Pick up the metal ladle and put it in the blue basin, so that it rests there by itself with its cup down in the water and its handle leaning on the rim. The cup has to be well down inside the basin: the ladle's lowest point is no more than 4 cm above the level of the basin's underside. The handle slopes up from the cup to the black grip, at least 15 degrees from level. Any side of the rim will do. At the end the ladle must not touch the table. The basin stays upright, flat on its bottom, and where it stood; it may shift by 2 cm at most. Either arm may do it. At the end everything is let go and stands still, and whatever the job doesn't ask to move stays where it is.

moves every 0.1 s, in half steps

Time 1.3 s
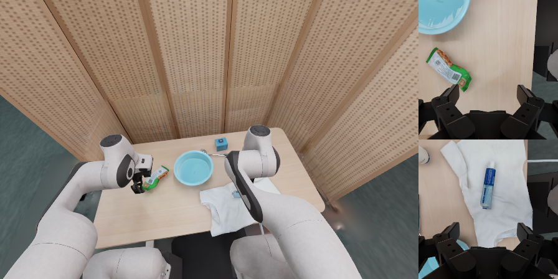C552 R542694346499600500505500400085e551609228 L417693337501600500509500400085e425608219

R498508528500500500494
R495514558500502500494
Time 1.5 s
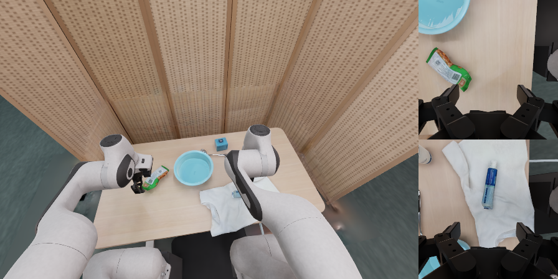C552 R542694349499600501505501400080e550607231 L417693337501600500509500400085e425608219

R497516557
R497514554498500501493
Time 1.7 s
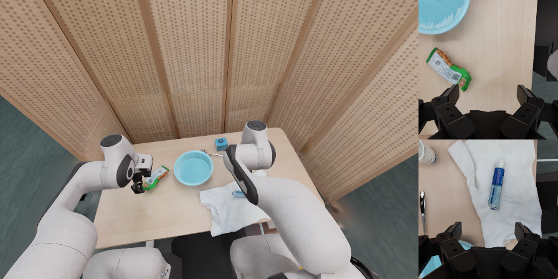C552 R541696355500600500504500400077e550604239 L417693337501600500509500400085e425608219

R497512554500500500493
R496520570
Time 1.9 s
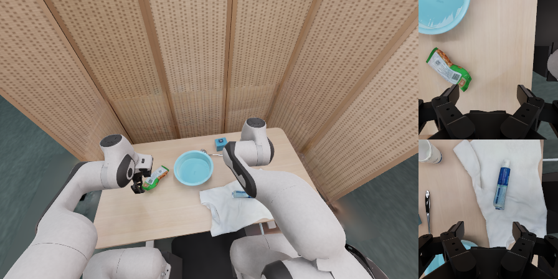C552 R541697359499600500504500400072e550603243 L417693337501600500509500400085e425608219

R497518547
R496514542500502500493
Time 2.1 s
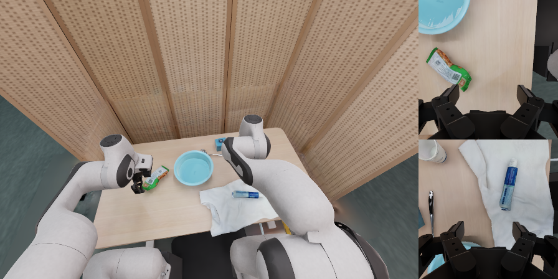C552 R541700366499600499504499400070e549601253 L417693337501600500509500400085e425608219

R495514548502504499493
R494526571
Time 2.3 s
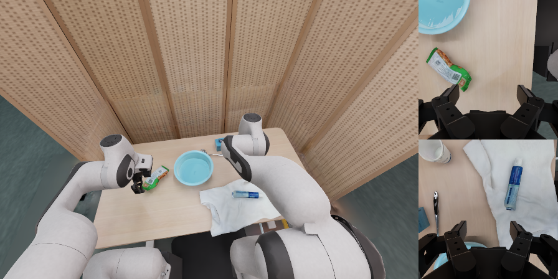C552 R540702372500600500503500400065e548600258 L417693337501600500509500400085e425608219

R497520547
R499514540500500500493
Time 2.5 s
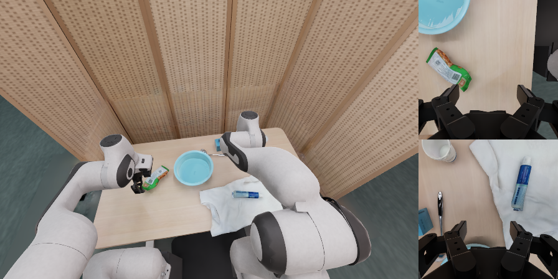C552 R540704377500600500502500400063e548600265 L417693337501600500509500400085e425608219

R498516546500502500493
R498532568
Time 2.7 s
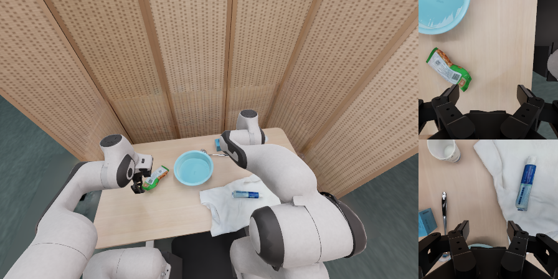C552 R539706382500600500502500400057e547600270 L417693337501600500509500400085e425608219

R500526547
R499518540500500500492
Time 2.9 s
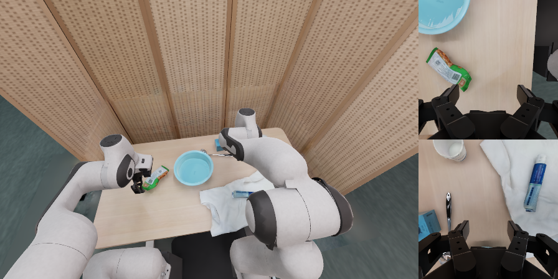C552 R539709387500600499502499400057e547601277 L417693337501600500509500400085e425608219

R497518544503500500492
R495536565500502500495
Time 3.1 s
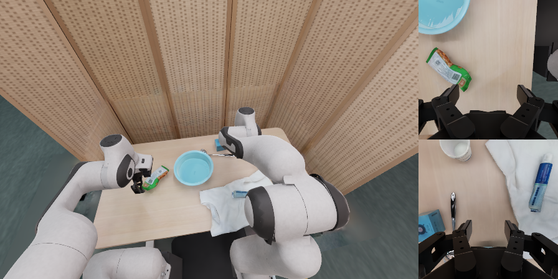C552 R539710390500600501502501400049e547601279 L417693337501600500509500400085e425608219

R497528544
R496522540500502500493
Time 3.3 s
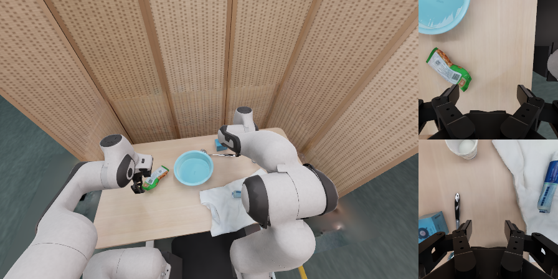C552 R539714397500600500501500400048e546604288 L417693337501600500509500400085e425608219

R497522544501502502493
R496544560
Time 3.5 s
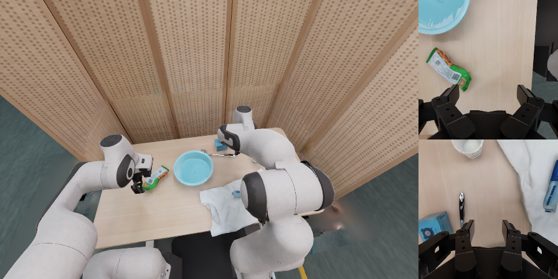C552 R538717401500600500500500400042e546605292 L417693337501600500509500400085e425608219

R498532541
R499524536
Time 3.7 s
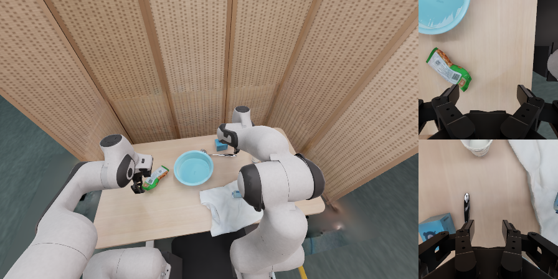C552 R538721406499600500500500400042e545608299 L417693337501600500509500400085e425608219

R496528540
R495552555499502498500
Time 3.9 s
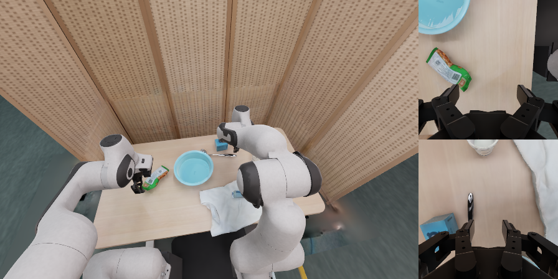C552 R538724410499600500499500400042e545609302 L417693337501600500509500400085e425608219

R498540538
R498530531
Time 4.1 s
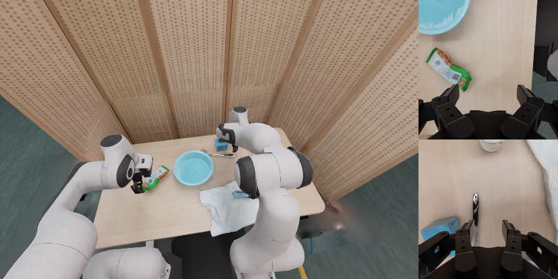C552 R537729414500600500499500400042e545613308 L417693337501600500509500400085e425608219

R498532531
R498556541
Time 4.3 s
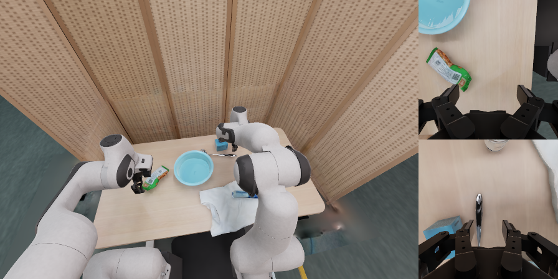C552 R537731416500600500499500400042e544614310 L417693337501600500509500400085e425608219

R498544531
R498526518
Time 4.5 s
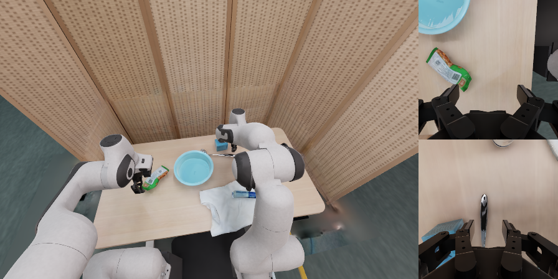C552 R537738420500600500499500400042e544618316 L417693337501600500509500400085e425608219

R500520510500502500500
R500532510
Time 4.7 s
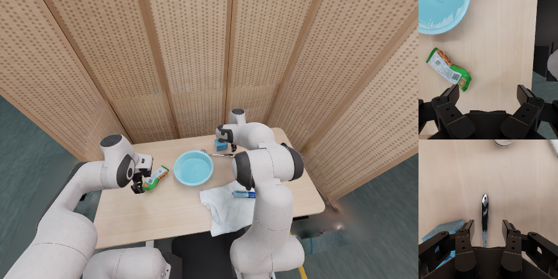C552 R537740421500600499498499400042e544619317 L417693337501600500509500400085e425608219

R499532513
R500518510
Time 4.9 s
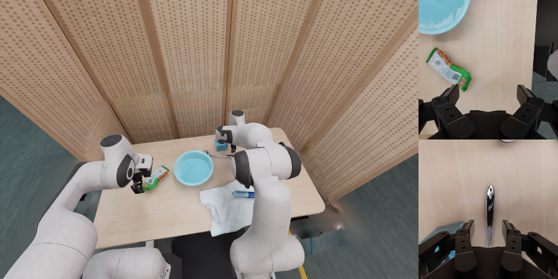C552 R537743422500600500498500400042e544621319 L417693337501600500509500400085e425608219

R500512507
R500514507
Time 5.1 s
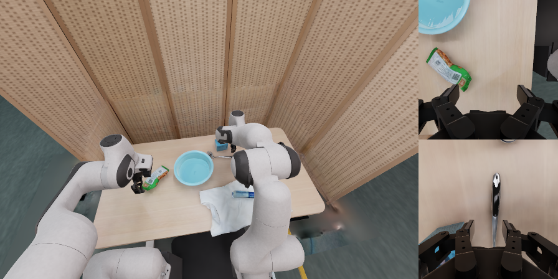C552 R537744422500600500498500400042e544622320 L417693337501600500509500400085e425608219

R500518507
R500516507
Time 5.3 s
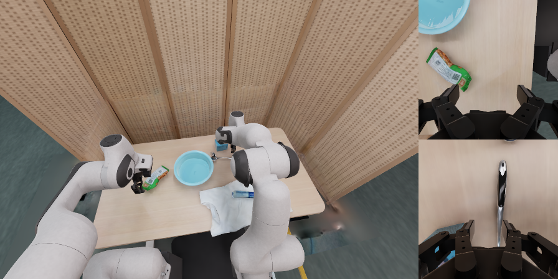C552 R537745423500600499498499400042e544623321 L417693337501600500509500400085e425608219

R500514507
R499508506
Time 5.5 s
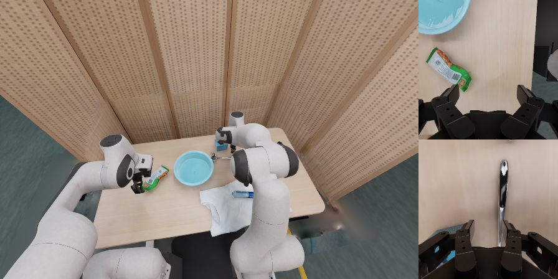C552 R537747423500600500498500400042e544623322 L417693337501600500509500400085e425608219

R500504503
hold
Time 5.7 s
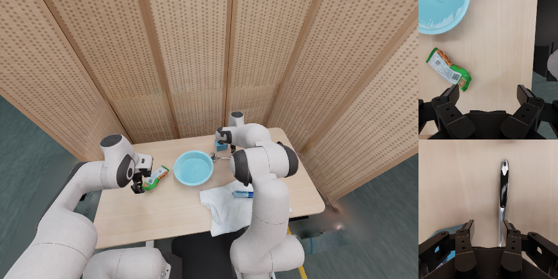C552 R537747423500600500498500400042e544624322 L417693337501600500509500400085e425608219

hold
R522502489500502500500
R544506476
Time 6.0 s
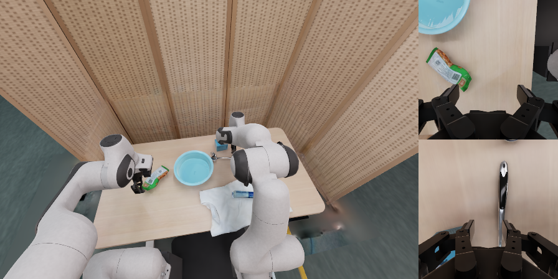C552 R539747422500600499497499400042e544623321 L417693337501600500509500400085e425608219

R560516464500502500500
R556522465
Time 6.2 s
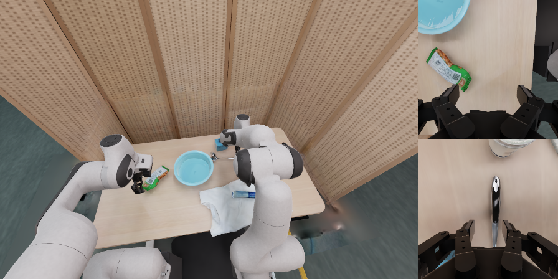C552 R546749419500600499496499400042e546622320 L417693337501600500509500400085e425608219

R535520477501502502500
R518526487
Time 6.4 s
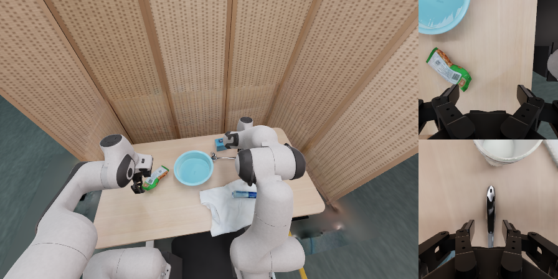C552 R550751417500600500495500400042e547622320 L417693337501600500509500400085e425608219

R507530493
R504538495
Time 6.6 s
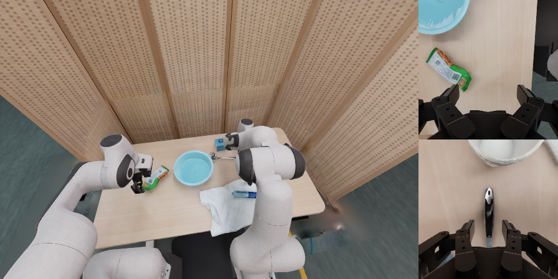C552 R550754416500600499495499400042e548622321 L417693337501600500509500400085e425608219

R506532498
R506520498
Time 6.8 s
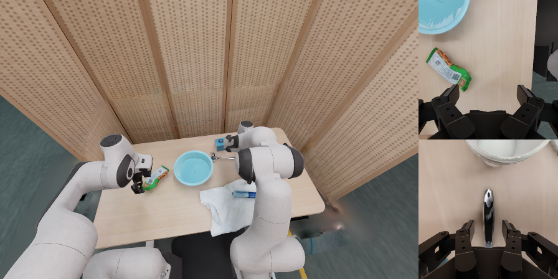C552 R551758416500600500495500400042e548624322 L417693337501600500509500400085e425608219

R504510499
R502512499
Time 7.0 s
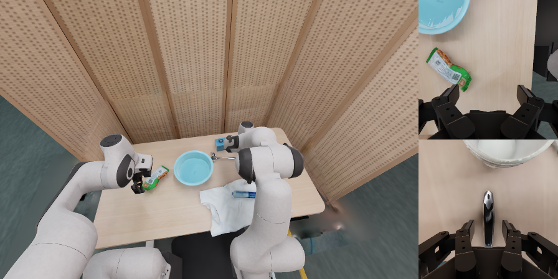C552 R551759415500600500495500400042e548625323 L417693337501600500509500400085e425608219

R500514500
R500516500
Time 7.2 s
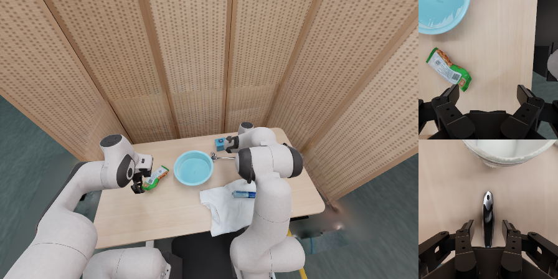C552 R551761415500600500495500400042e548625324 L417693337501600500509500400085e425608219

R500514500
R498510501
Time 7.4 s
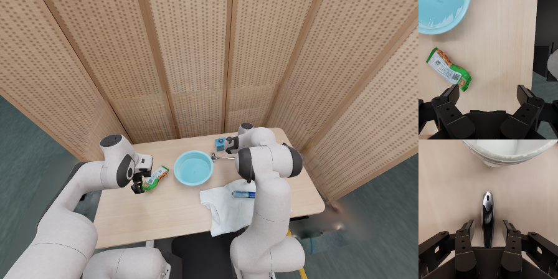C552 R551762415500600500495500400042e548626324 L417693337501600500509500400085e425608219

R498508501
R498506501500500500460
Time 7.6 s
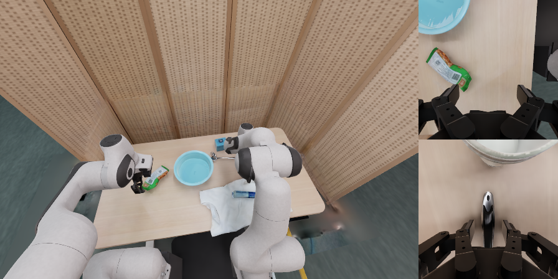C552 R551762415500600500495500400040e548626324 L417693337501600500509500400085e425608219

R500504500500500500460
R500502500500500500462
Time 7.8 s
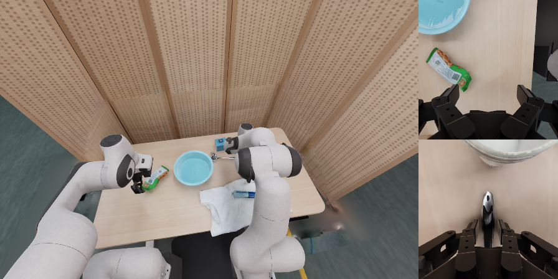C552 R551763415500600500495500400025e548626325 L417693337501600500509500400085e425608219

R500500500500500500470
R500500500500500500479
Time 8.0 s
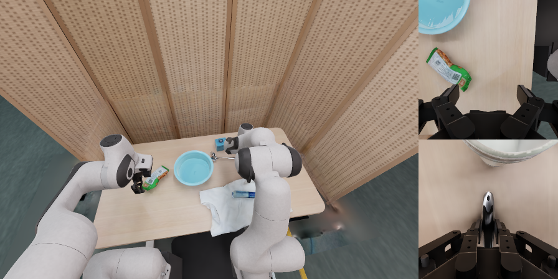C552 R551763415500600500495500400019e548626325 L417693337501600500509500400085e425608219

R500500500500500500481
R500500500500500500481
R500476500500500500481
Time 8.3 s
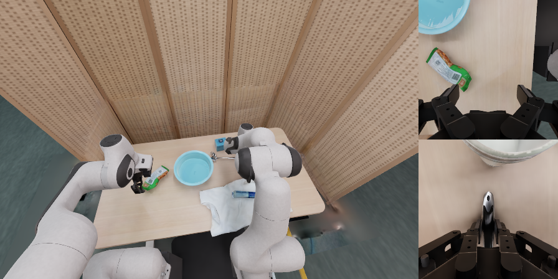C552 R551762415500600500495500400019e548626324 L417693337501600500509500400085e425608219

R500452500
R500412500
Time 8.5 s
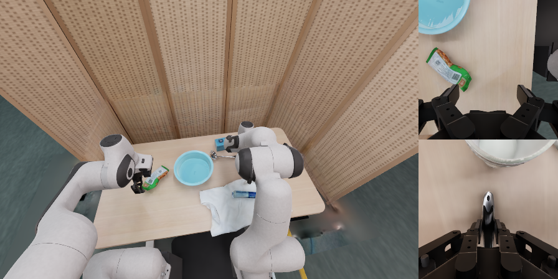C552 R551756416500600500495500400019e548623322 L417693337501600500509500400085e425608219

R500396497
R501392494
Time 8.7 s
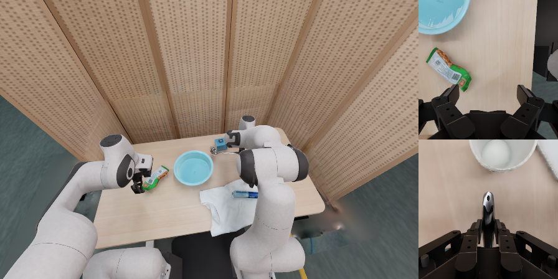C552 R551745416499600500495500400019e548619316 L417693337501600500509500400085e425608219

R501396494
R502442496
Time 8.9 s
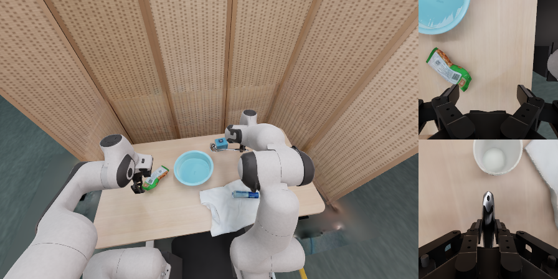C552 R551735416499600500495500400019e548615312 L417693337501600500509500400085e425608219

R500484497
R502514499
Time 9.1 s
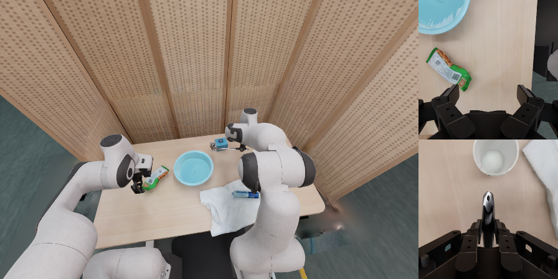C552 R551734415499600499495499400019e548615311 L417693337501600500509500400085e425608219

R500506500
R500492500
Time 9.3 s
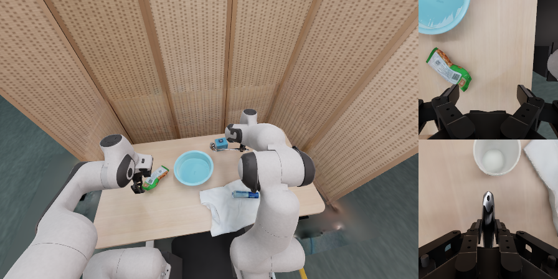C552 R551735416499600500495500400019e548615311 L417693337501600500509500400085e425608219

R500494500
hold
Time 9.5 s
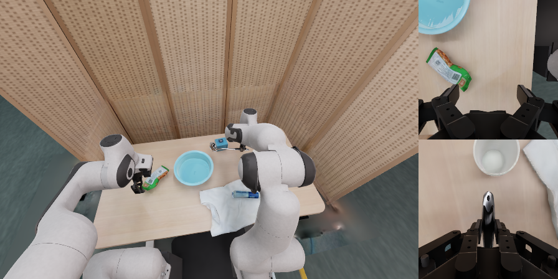C552 R551734415500600500495500400019e548615311 L417693337501600500509500400085e425608219

hold
hold
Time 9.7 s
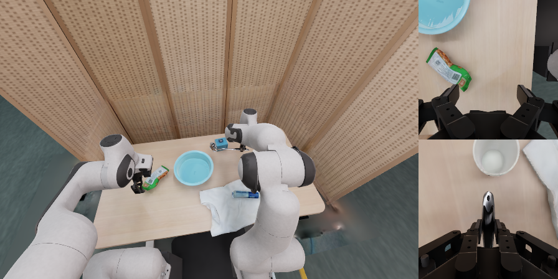C552 R551734415500600500495500400019e548615311 L417693337501600500509500400085e425608219

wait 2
R483480490
R468458479
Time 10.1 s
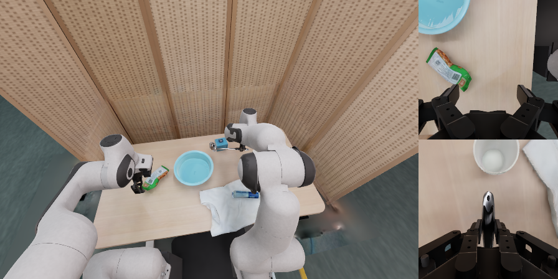C552 R549732415500600500495500400019e548614310 L417693337501600500509500400085e425608219

R440440462
R430440451
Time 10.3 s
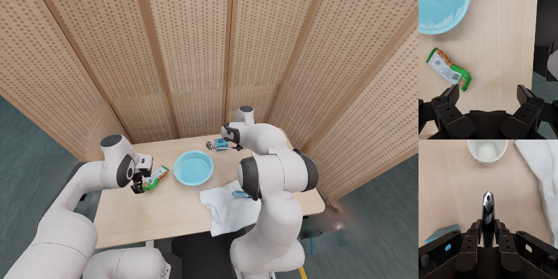C552 R543725411500600500495500400019e546610304 L417693337501600500509500400085e425608219

R433460455499500496490
R444474459500500490490
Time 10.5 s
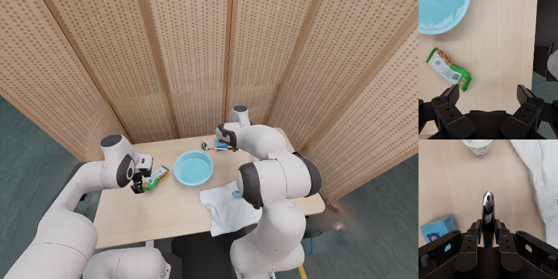C552 R535721407502600500496500400019e544608299 L417693337501600500509500400085e425608219

R451482466499502488490
R449484463500502483490
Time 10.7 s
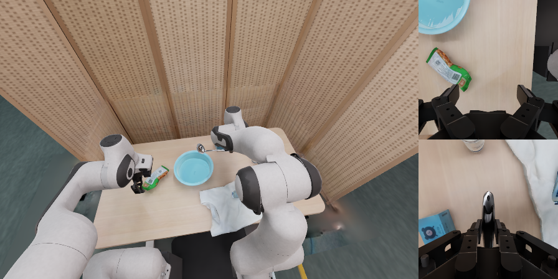C552 R530720403507600500495500400019e543607296 L417693337501600500509500400085e425608219

R446486463498500477490
R450490465498500477490
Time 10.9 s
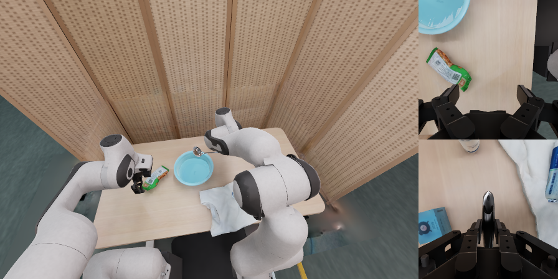C552 R524719399515599499495500400019e541606295 L417693337501600500509500400085e425608219

R451498466500500476490
R454500467500500473490
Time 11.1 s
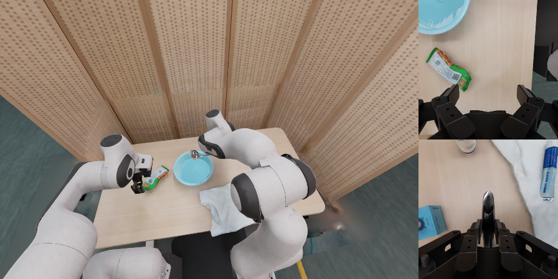C552 R519718396524597499495500400019e539606294 L417693337501600500509500400085e425608219

R459504470499500478490
R457514474499500478490
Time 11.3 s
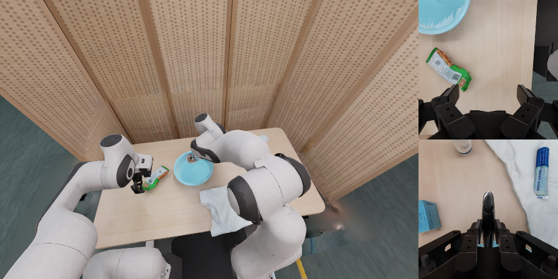C552 R514719392532595499496500400019e536607295 L417693337501600500509500400085e425608219

R464524477498502474490
R461524476498500477490
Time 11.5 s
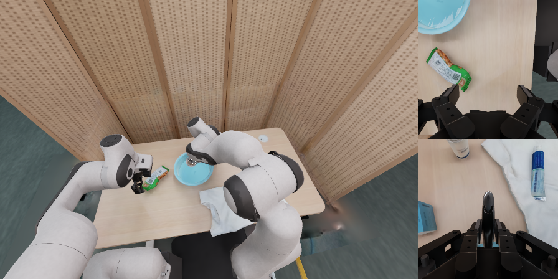C552 R510722389541591498495500400019e534608297 L417693337501600500509500400085e425608219

R464528481500500483490
R489530491499502486490
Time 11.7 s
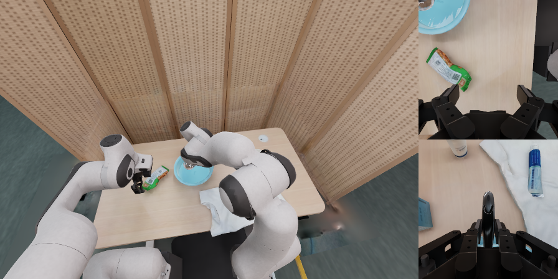C552 R507725388546589498495500400019e531610299 L417693337501600500509500400085e425608219

R487538489498500487490
R479532491499500488490
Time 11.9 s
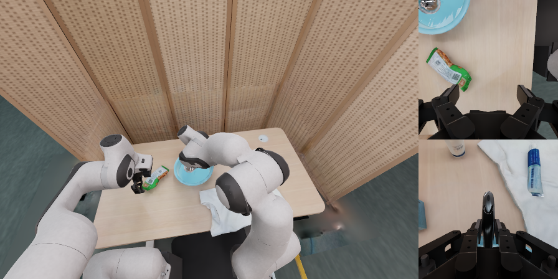C552 R505730387550586498495500400019e529612302 L417693337501600500509500400085e425608219

R485516493500500490490
R496506498
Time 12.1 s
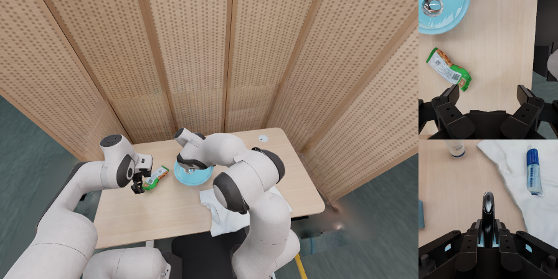C552 R504731386553585498495500400019e527613303 L417693337501600500509500400085e425608219

R496510498
R499512498
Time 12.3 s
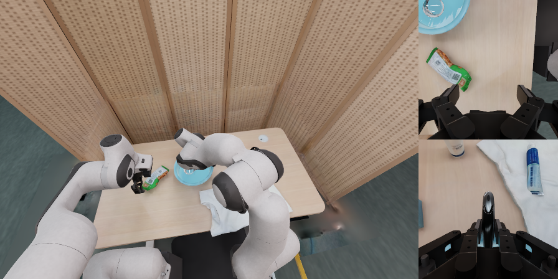C552 R504731386553585497495500400019e527613304 L417693337501600500509500400085e425608219

R498514497500500497490
R498516497
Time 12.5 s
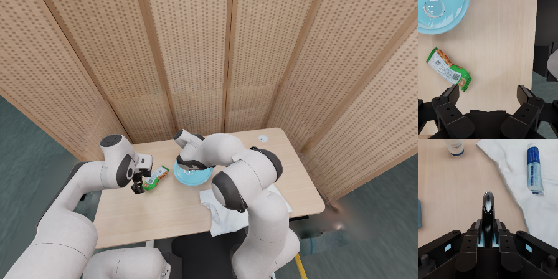C552 R504733386554584498495500400019e526614305 L417693337501600500509500400085e425608219

R496514498
R497512500499500498490
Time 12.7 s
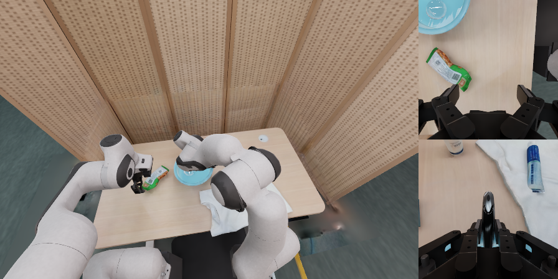C552 R503735386555584498495500400019e526615305 L417693337501600500509500400085e425608219

R500508500
R499504498
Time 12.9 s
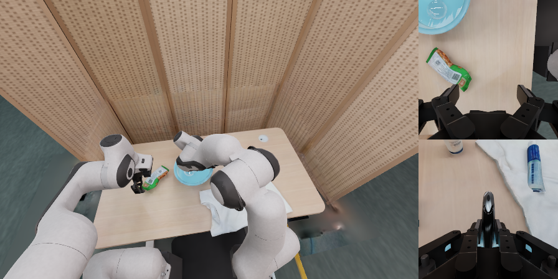C552 R503736386555583497495500400019e525615306 L417693337501600500509500400085e425608219

hold
hold
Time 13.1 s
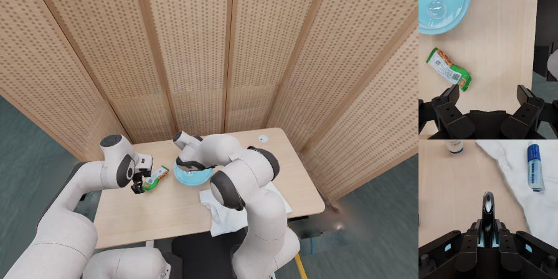C552 R503736386555583497495500400019e525615306 L417693337501600500509500400085e425608219

hold
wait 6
R500500500500500500525
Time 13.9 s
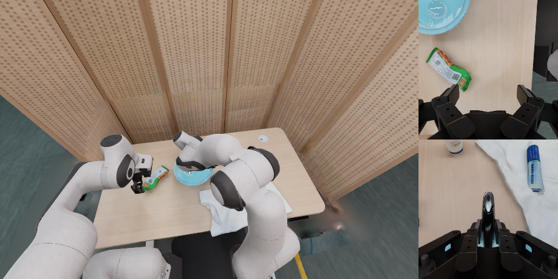C552 R503736385555583497495500400019e525615306 L417693337501600500509500400085e425608219

R500500500500500500525
R500500500500500500530
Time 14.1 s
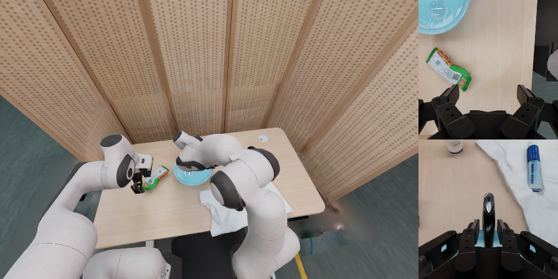C552 R503736385555583497495500400028e525615306 L417693337501600500509500400085e425608219

R500500500500500500522
R493472500500500500519
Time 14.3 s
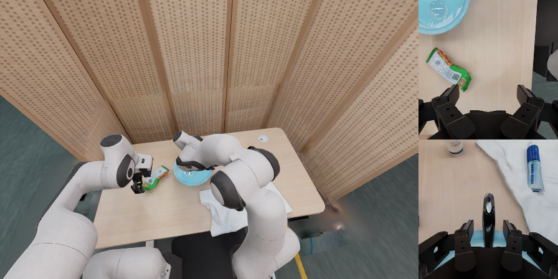C552 R503735385555583497495500400048e525615305 L417693337501600500509500400085e425608219

R484444502500500500510
R474414502500500500518
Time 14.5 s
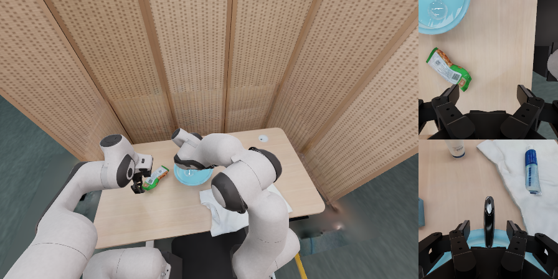C552 R501728386555584498495500400055e526613303 L417693337501600500509500400085e425608219

R470410499499500498515
R470412499499500498530
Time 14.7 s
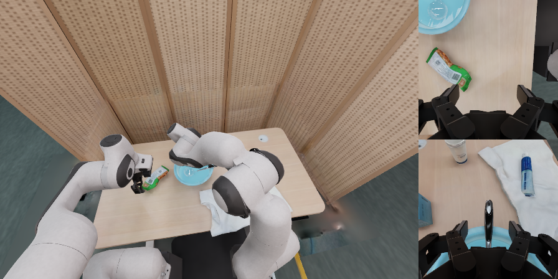C552 R499720386555583498495500400061e526612301 L417693337501600500509500400085e425608219

R471412501500500500524
R486448501498500501515
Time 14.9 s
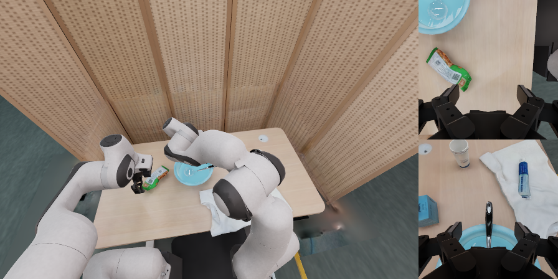C552 R495709386555583498496501400081e527610299 L417693337501600500509500400085e425608219

R497488500498500501507
R503514500
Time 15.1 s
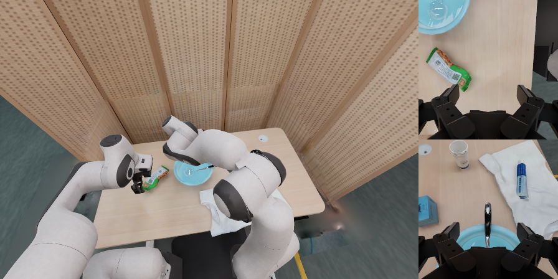C552 R495709386555584497496500400085e527610298 L417693337501600500509500400085e425608219

R500508503
R498496501
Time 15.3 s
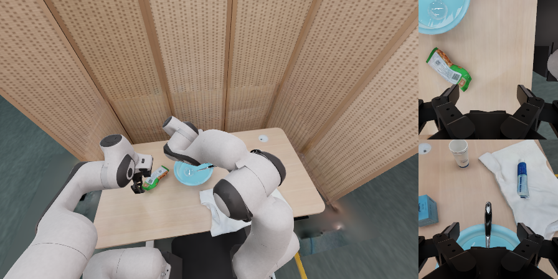C552 R495709386555584497496500400085e527610298 L417693337501600500509500400085e425608219

R498498501
hold
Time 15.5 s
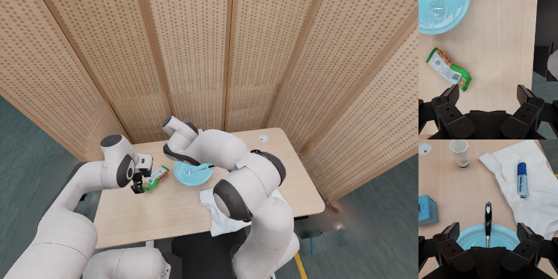C552 R495709386555584497496500400085e527610298 L417693337501600500509500400085e425608219

hold
hold
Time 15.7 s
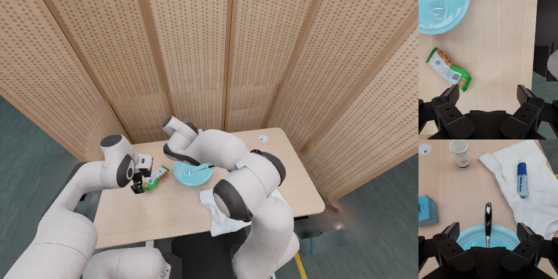C552 R495709386555584497496500400085e527610298 L417693337501600500509500400085e425608219

hold
hold
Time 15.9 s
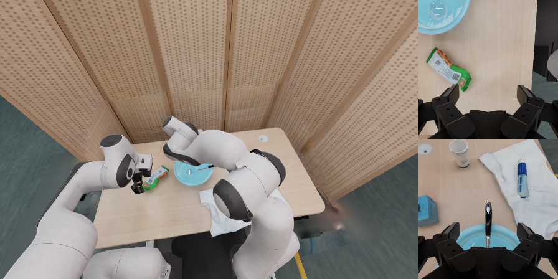C552 R495709386555584498496500400085e527610298 L417693337501600500509500400085e425608219

hold
hold
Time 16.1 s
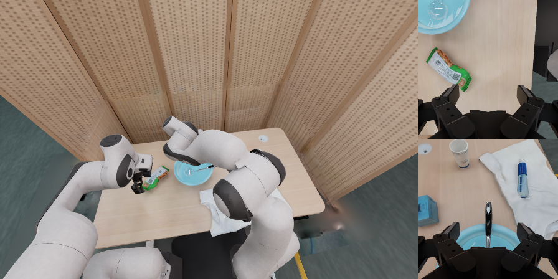C552 R495709386555584498496500400085e527610298 L417693337501600500509500400085e425608219

hold
hold
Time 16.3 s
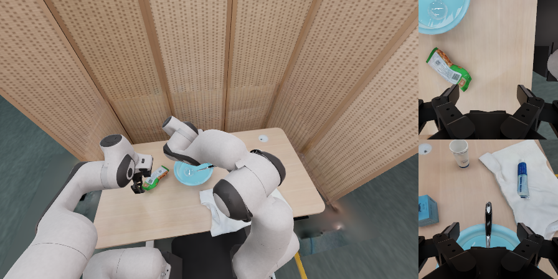C552 R495709386555584498496500400085e527610298 L417693337501600500509500400085e425608219

hold
hold
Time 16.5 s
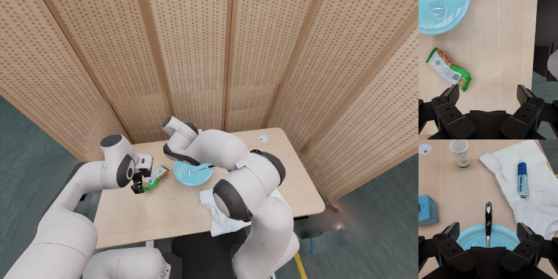C552 R495709386555584498496500400085e527610298 L417693337501600500509500400085e425608219

done
